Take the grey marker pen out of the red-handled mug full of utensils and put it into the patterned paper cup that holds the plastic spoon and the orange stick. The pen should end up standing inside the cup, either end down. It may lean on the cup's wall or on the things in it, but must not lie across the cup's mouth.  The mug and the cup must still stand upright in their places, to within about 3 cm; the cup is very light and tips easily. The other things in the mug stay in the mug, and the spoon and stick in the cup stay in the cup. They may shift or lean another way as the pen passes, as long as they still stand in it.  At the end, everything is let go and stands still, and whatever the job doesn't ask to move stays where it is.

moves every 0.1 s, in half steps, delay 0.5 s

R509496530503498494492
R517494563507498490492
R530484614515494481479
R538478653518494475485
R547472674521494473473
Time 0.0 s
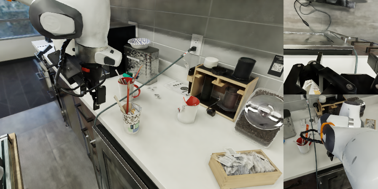C532 R456586374479598506434481573088e362481332

R554470679521494473484
R565472677522494471471
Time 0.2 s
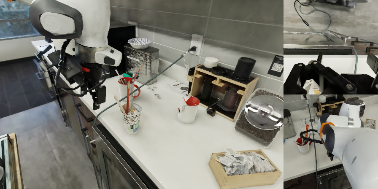C532 R456586375480598507434482573083e362481332

R574474674522494471479
R584482667521494473478
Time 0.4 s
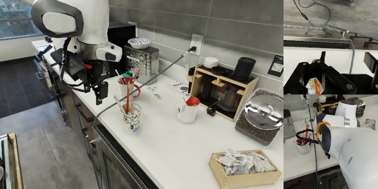C532 R458585383485598510431482571072e362481333

R590490665521494473488
R589504644519494477490
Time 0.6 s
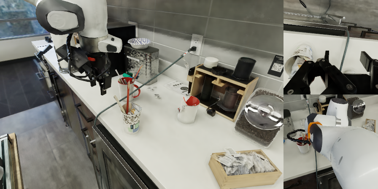C532 R460583393490599514429483569064e362481334

R583518625516494479500
R567526588510494485500
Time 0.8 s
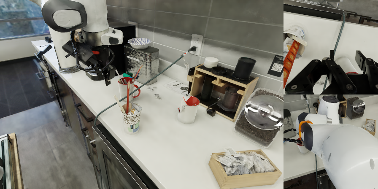C532 R465580410500598521426486565042e365481338

R550530560509496489500
R533518535506496492500
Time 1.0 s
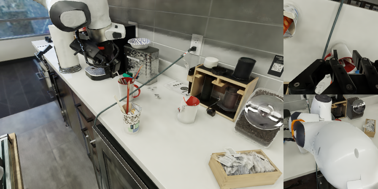C532 R470578422507596527424488563031e369482342

R520506522504496496500
R512496513504496496500
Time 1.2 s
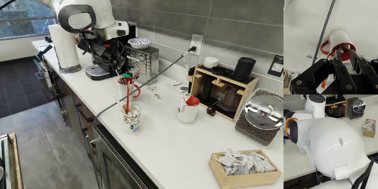C532 R475578432512594531422489562024e373483347

R508492512
R507492510
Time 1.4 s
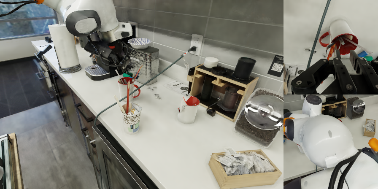C532 R480581439516593534421491561025e377484351

R505494509
R504496507
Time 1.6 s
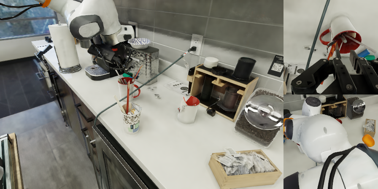C532 R482583441517592535421491561025e379485353

R503498506
hold
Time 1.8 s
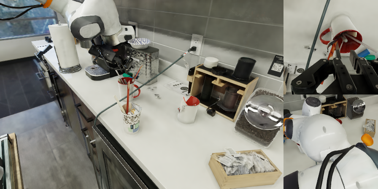C532 R482583441517592535421491561025e379485354

hold
hold
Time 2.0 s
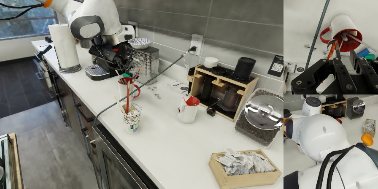C532 R483583441517592536421491560025e379485354

hold
hold
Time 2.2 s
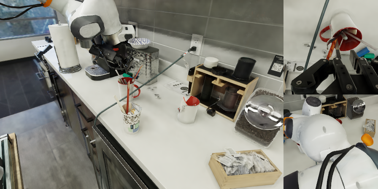C532 R483582442517591536420491560025e379485354

hold
hold
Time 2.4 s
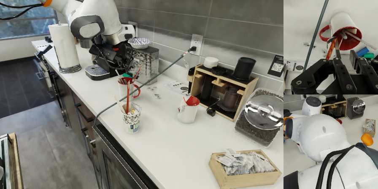C532 R483582442518591537420492559025e380485354

R491518502
R481536504
R480558511
R478572512
R487576515
R494576517
R499564517
R502556514
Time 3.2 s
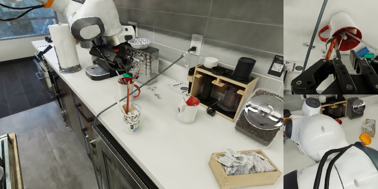C532 R482584443518591537420491559025e380486355

R502540511
R502526511
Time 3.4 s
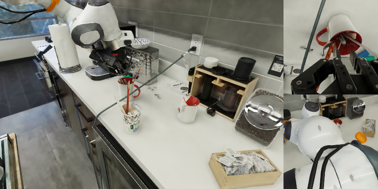C532 R481589445517591537420491559025e382487357

R502512509
R503502506
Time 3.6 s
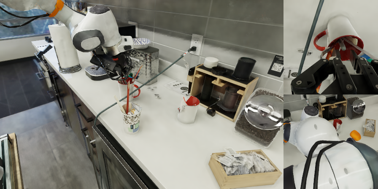C532 R481595446517591537420491560025e384488359

R500500503500500500491
R499498501500500500491
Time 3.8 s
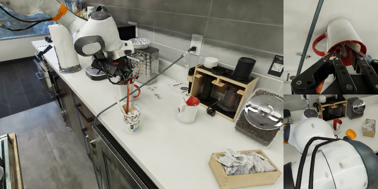C532 R481600447517591537420491560025e385489361

R499498501500500500493
hold
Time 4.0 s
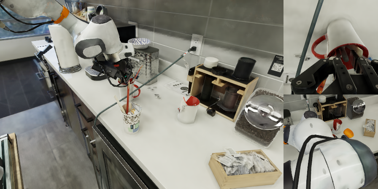C532 R481602448517591536420491560025e386490363

hold
hold
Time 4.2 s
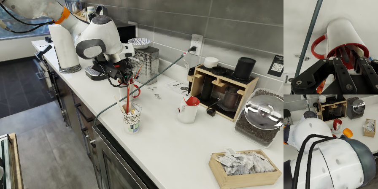C532 R482602448517591537420491560024e387490363

hold
hold
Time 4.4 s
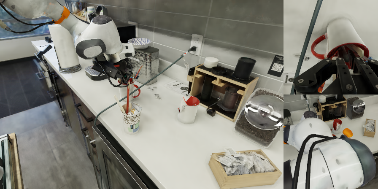C532 R482602448518591537420491560016e387490363

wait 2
R500500497500500500485
R500500497500500500485
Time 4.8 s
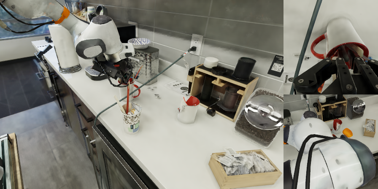C532 R482602448518591537420491559016e387490363

R500500497500500500488
R500500497500500500490
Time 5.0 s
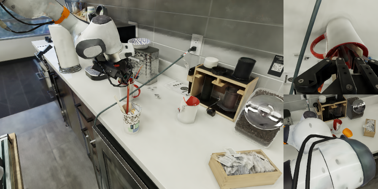C532 R481602448517591537420491559016e387490363

R500500497500500500490
R500500497500500500490
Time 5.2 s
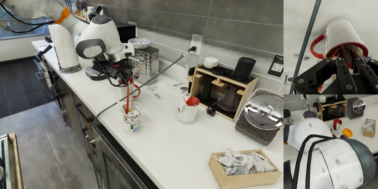C532 R481602448517591537420491559014e387490363

hold
hold
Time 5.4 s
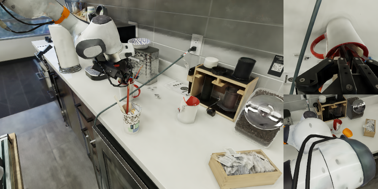C532 R482602448518591537420491559010e387490363

hold
hold
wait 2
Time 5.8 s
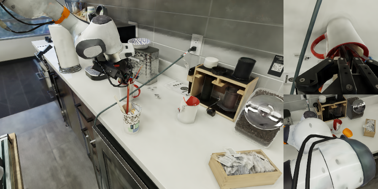C532 R482602448518591537420491560010e387490363

hold
hold
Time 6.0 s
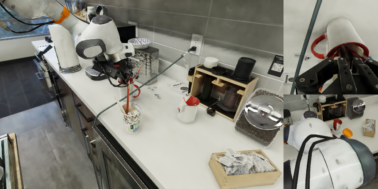C532 R482602448518591537420491560010e387490363

R495482491
R491462484
R484432471
R475406461
R466390452
R461384446
R455382443496502504491
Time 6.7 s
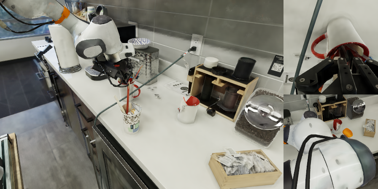C532 R482602448518591537420492560010e386490363

R454384439494504505500
R482380427487516515500
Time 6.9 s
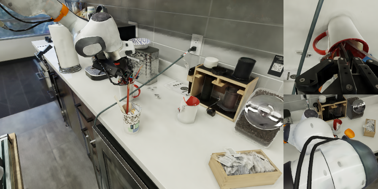C532 R482598447519591538420492559010e385489361

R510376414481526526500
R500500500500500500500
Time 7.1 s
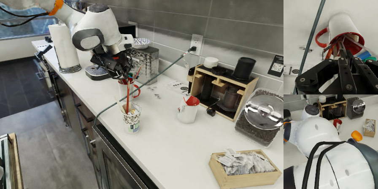C532 R482589445519591538419492559004e381487357

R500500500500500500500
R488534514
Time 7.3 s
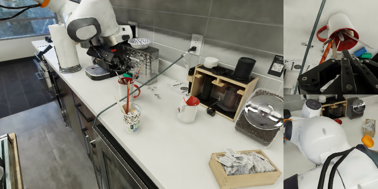C532 R480580442518591538419492558000e377484352

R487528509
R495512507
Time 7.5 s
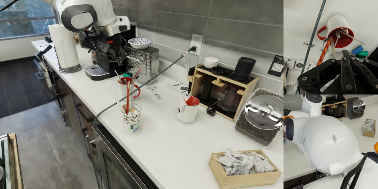C532 R478572437516592536421490561000e373483347

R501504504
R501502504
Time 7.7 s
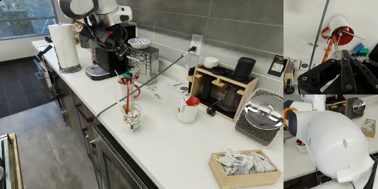C532 R479565434515592535423488563000e372483345

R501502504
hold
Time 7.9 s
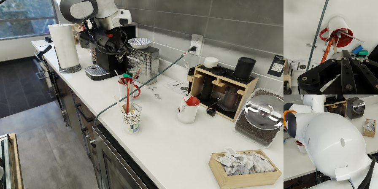C532 R478568435514593535422488562000e372483346

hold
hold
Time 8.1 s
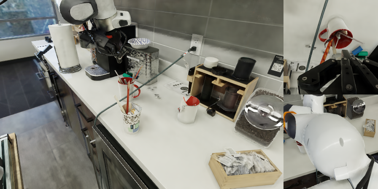C532 R477569435514593535422488562000e372483346

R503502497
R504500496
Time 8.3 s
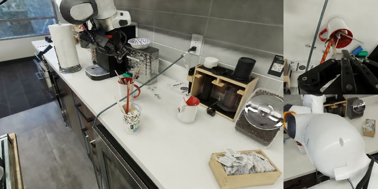C532 R477569436514593535422488562000e372483346

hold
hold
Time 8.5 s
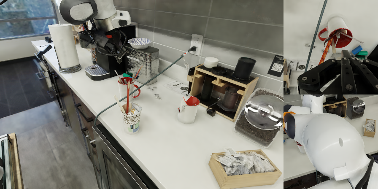C532 R477569436514592535422489561000e372483346

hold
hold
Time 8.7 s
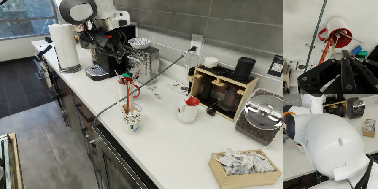C532 R477569436514592535422489561000e372483346

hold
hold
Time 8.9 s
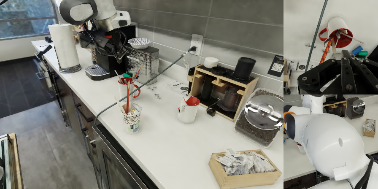C532 R477569436515592535422489562000e372483346

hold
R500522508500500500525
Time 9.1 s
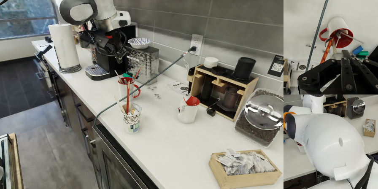C532 R477569436515592535422489562000e372483346

R499544517500500497525
R503572527500498497521
R502592534500498497511
R506600538502496496500
R510602540500494494500
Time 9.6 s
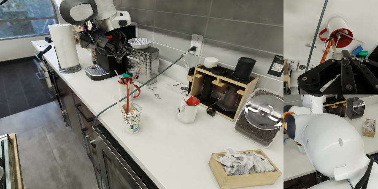C532 R477569436515592535422489562002e372483346

R511594539500494494500
R511586536500494494500
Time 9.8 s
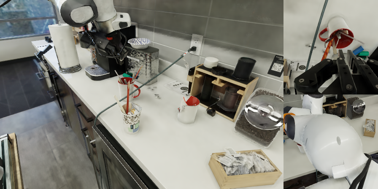C532 R478572437515592535422489562018e373483347

R511572533502494496500
R512562530502496496500
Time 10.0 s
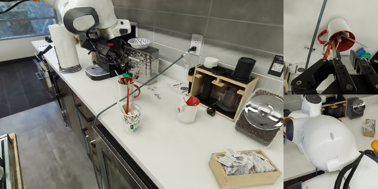C532 R478579439516592535422490562025e376484350

R512548527
R512538527
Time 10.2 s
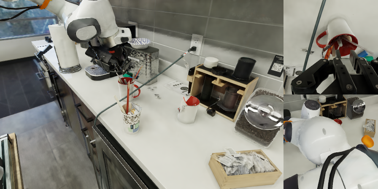C532 R479587442517592535422490562024e379485354

R510526526
R508528520
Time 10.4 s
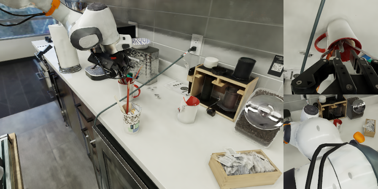C532 R480594444517592535421491561024e382487357

R508518514
R507510510
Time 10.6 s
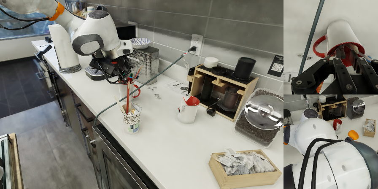C532 R480599445518592536421491561024e384488360

R504502507499496499491
R503500506499496499491
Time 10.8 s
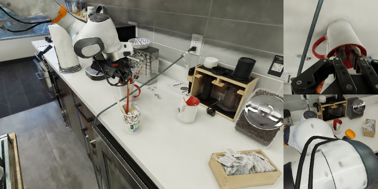C532 R481601447518591536421492561024e386489362

R503500506499496499494
R503498506
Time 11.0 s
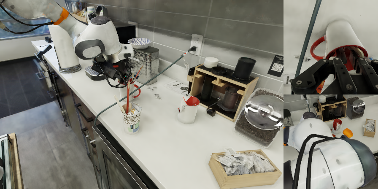C532 R481603448518592536421492561024e387490363

R501498504
hold
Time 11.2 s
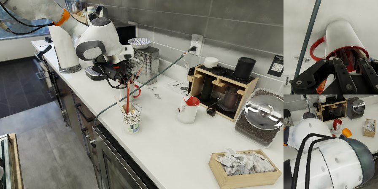C532 R481604448518592536421492561023e387491364

hold
hold
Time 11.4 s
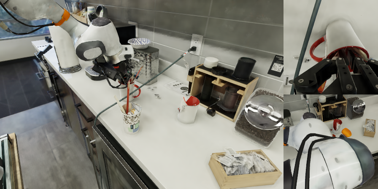C532 R481604448518592536421492561015e387491364

hold
hold
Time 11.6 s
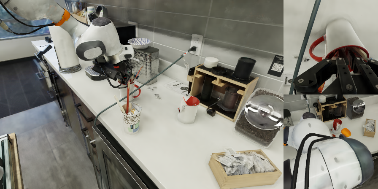C532 R481604449518592536420492560015e388491364

R499500499501500501485
R499500499501500501485
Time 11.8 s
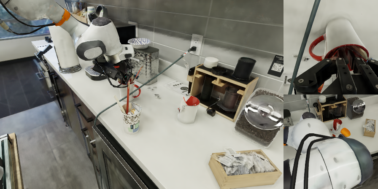C532 R482604449518592536420493560015e388491364

R499500499501500501488
R499500499501500501490
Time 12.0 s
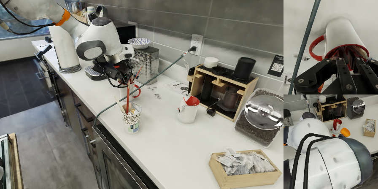C532 R482604449518592536420493560015e387491364

R499500499500500500490
R499500499500500500490
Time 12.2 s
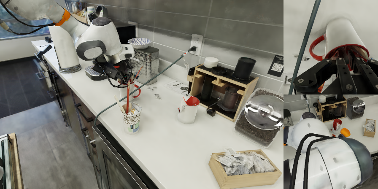C532 R482604449518592536420493560014e387491364

hold
hold
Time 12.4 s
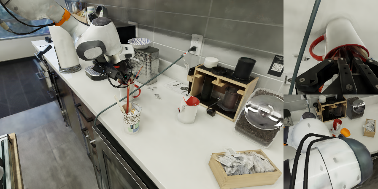C532 R482604449518591536420493560010e388491364

hold
hold
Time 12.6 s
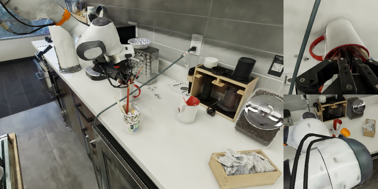C532 R482604449518591536420492560010e388491364

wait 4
R495482491
R491462484
R483432472
R477404461
R471388451
R467382444
R463380439
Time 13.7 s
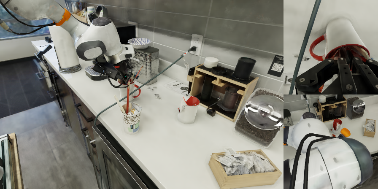C532 R482604449518591536420492560010e387491364

R461382438
R487374433491514511490
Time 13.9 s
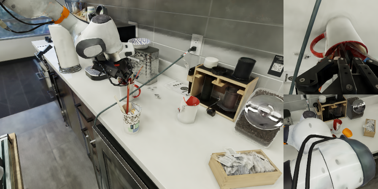C532 R482602449518591537420492559010e387490363

R513366428484524521490
R558368427479532527490
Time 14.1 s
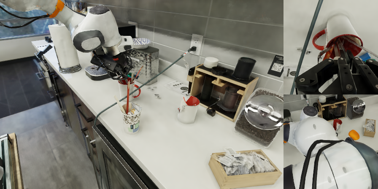C532 R481592446518591537419492558010e382487358

R599376430478536529490
R629400424476538530490
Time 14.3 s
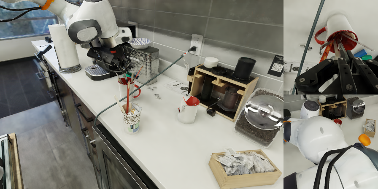C532 R479583443518591537419492558010e378485353

R646424422473540530490
R645458407469540531490
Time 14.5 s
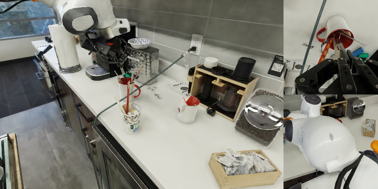C532 R477574438516592535420491560010e374483348

R639478394469538531490
R607510377469538531490
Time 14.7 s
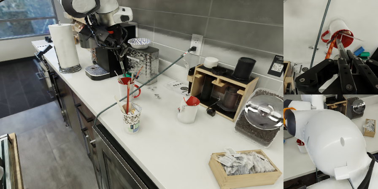C532 R480563432511595530425488565010e374483347

R579530364471538530490
R538558370471538530490
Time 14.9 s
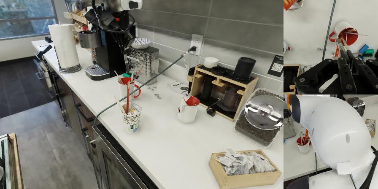C532 R487554425506597525432485572010e378484349

R505574376472536529490
R485582405475534526490
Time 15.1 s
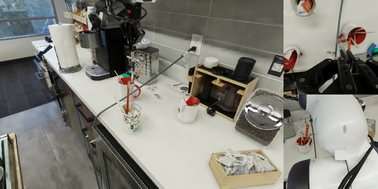C532 R495550416499598519440484579010e386487353

R474584428477530522490
R476570457480524516490
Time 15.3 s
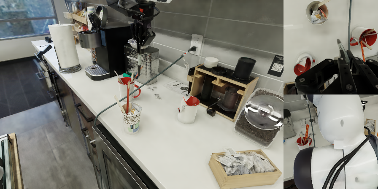C532 R502551405492599513449485584010e395492355

R480556475483518511490
R489532488486512505490
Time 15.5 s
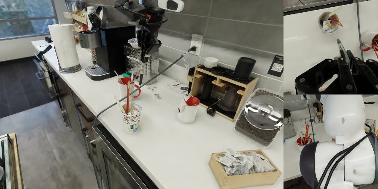C532 R504555394484598508457486589010e400495356

R495516494490508501490
R499504496492506500490
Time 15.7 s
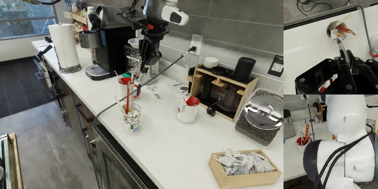C532 R504562387477597504465488593010e403496356

R500500497493506498490
R500500497493506498490
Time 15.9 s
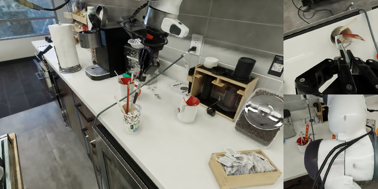C532 R502567383473596502470489595010e404497356

R496520498496508498490
R493538498499506499490
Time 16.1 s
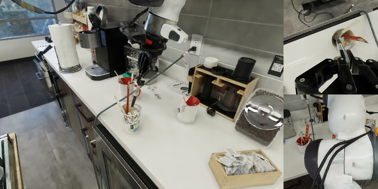C532 R501570383471596501472490595010e404498356

R494558497
R497568497
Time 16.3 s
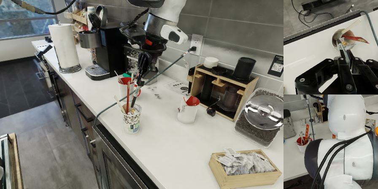C532 R501570383470596501472490595010e404498356

R499572499
R499572499
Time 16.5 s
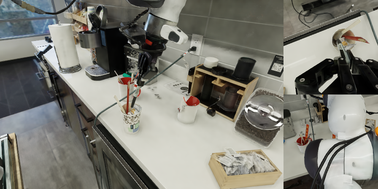C532 R501570383470595501473491596010e404498356

R500568500
R503564500
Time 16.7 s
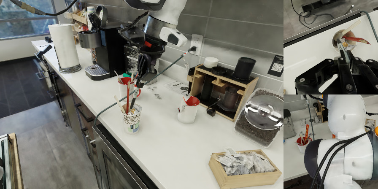C532 R500572382470595501474491596010e404498356

R504552502
R506540503
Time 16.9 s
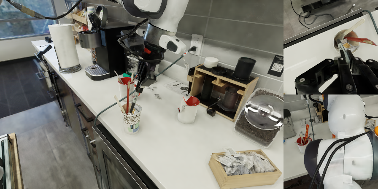C532 R500576382469595501475491596010e404498356

R507526505
R508514506504498496490
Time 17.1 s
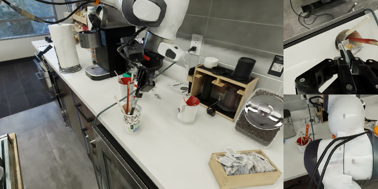C532 R499583381469595500475492597010e404498356

R508508506504498496490
R510506507504498496490
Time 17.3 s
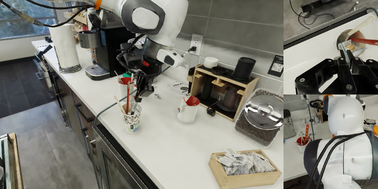C532 R499587381469595500476492597010e404498357

R510506507504498496490
R510506507504498496490
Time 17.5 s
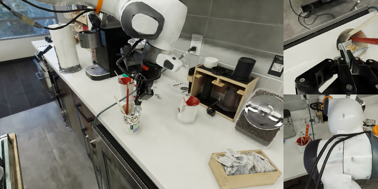C532 R499589381469595500476492597010e405498357

R508506506
R504506504
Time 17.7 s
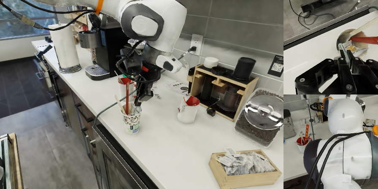C532 R498590381469595500476492597010e405498357

R501504501
hold
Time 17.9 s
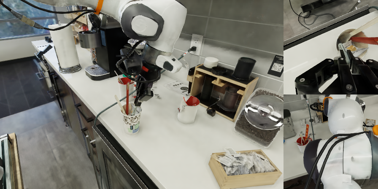C532 R498590381469595500476492597010e405498357

hold
R500500500500500500520
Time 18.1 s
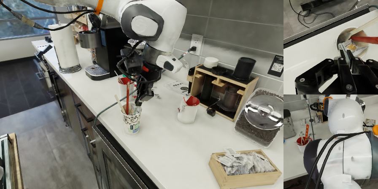C532 R499591381470595501475492597010e405498357

R500500500500500500520
R500500500500500500519
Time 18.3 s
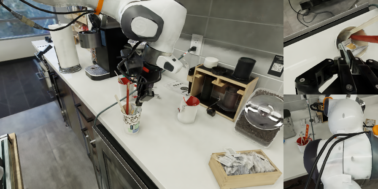C532 R499591381471596501475491596010e405498357

R500500500500500500510
hold
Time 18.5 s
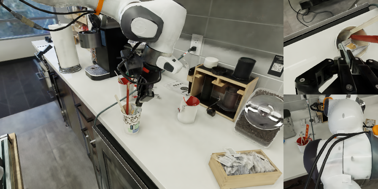C532 R499591381471596502475491596010e405498357

hold
hold
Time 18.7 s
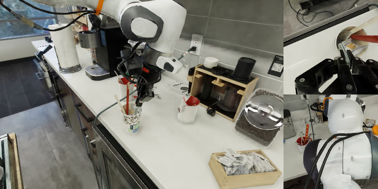C532 R499591381471596502475491596015e404498357

hold
hold
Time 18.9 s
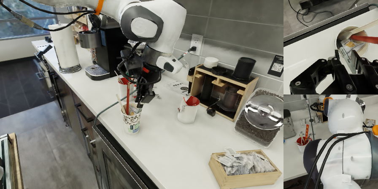C532 R499591381471596502475491596030e404498357

hold
hold
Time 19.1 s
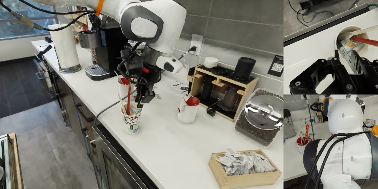C532 R499591381471596502475491596030e404498357

R507474499
R516448499
R526414498
R528388498
R527394497
R524412497
R519448496
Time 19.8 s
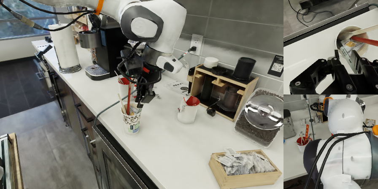C532 R500591381471596502475491596030e404498357

R513478496497502506500
R507494496497502506500
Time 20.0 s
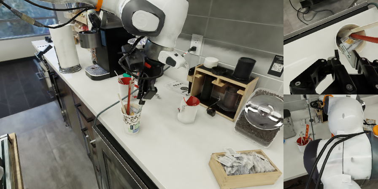C532 R502585381472596502475491596030e405498357

R504500496497502506500
R502498496497502506500
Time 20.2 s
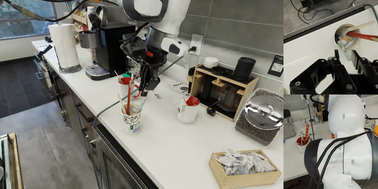C532 R503577382473596502474490596030e405498356

R500494494497502506500
R502492496
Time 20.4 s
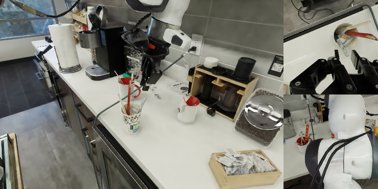C532 R505572382473596503474490596030e405498356

R501494499
hold
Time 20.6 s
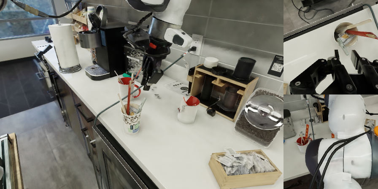C532 R505573382473596502474491596030e406499357

hold
R498502504
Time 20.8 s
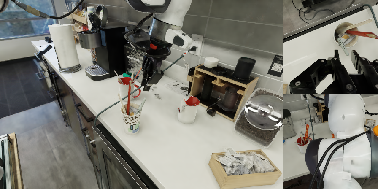C532 R505573382473596502474491596030e407499357

hold
hold
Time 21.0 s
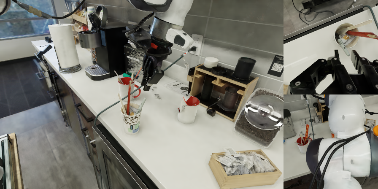C532 R505572381471596501474491596030e408500357

hold
hold
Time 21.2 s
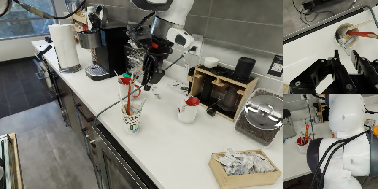C532 R506572381471596501475491596030e408501357

hold
hold
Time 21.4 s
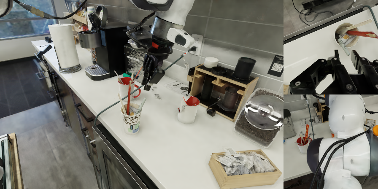C532 R506572381471596501475491596030e408501357

hold
hold
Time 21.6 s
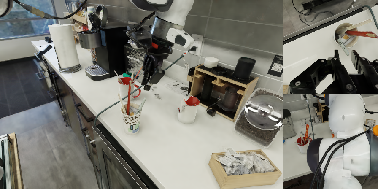C532 R506572381471596501475491596030e408501357

hold
hold
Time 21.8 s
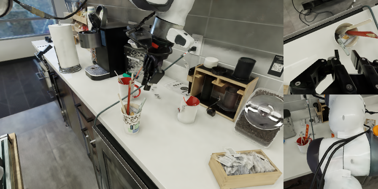C532 R506572381471596501475491597030e408501357

hold
hold
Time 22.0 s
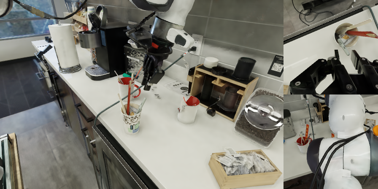C532 R506572381471596501475491597030e408501357

hold
hold
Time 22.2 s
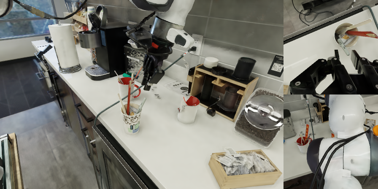C532 R506572381471596501475491597030e408501357

hold
hold
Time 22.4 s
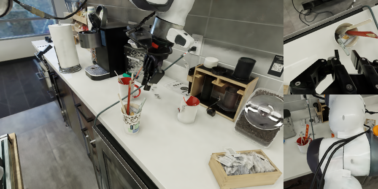C532 R506572381471596501475491597030e408501357

done
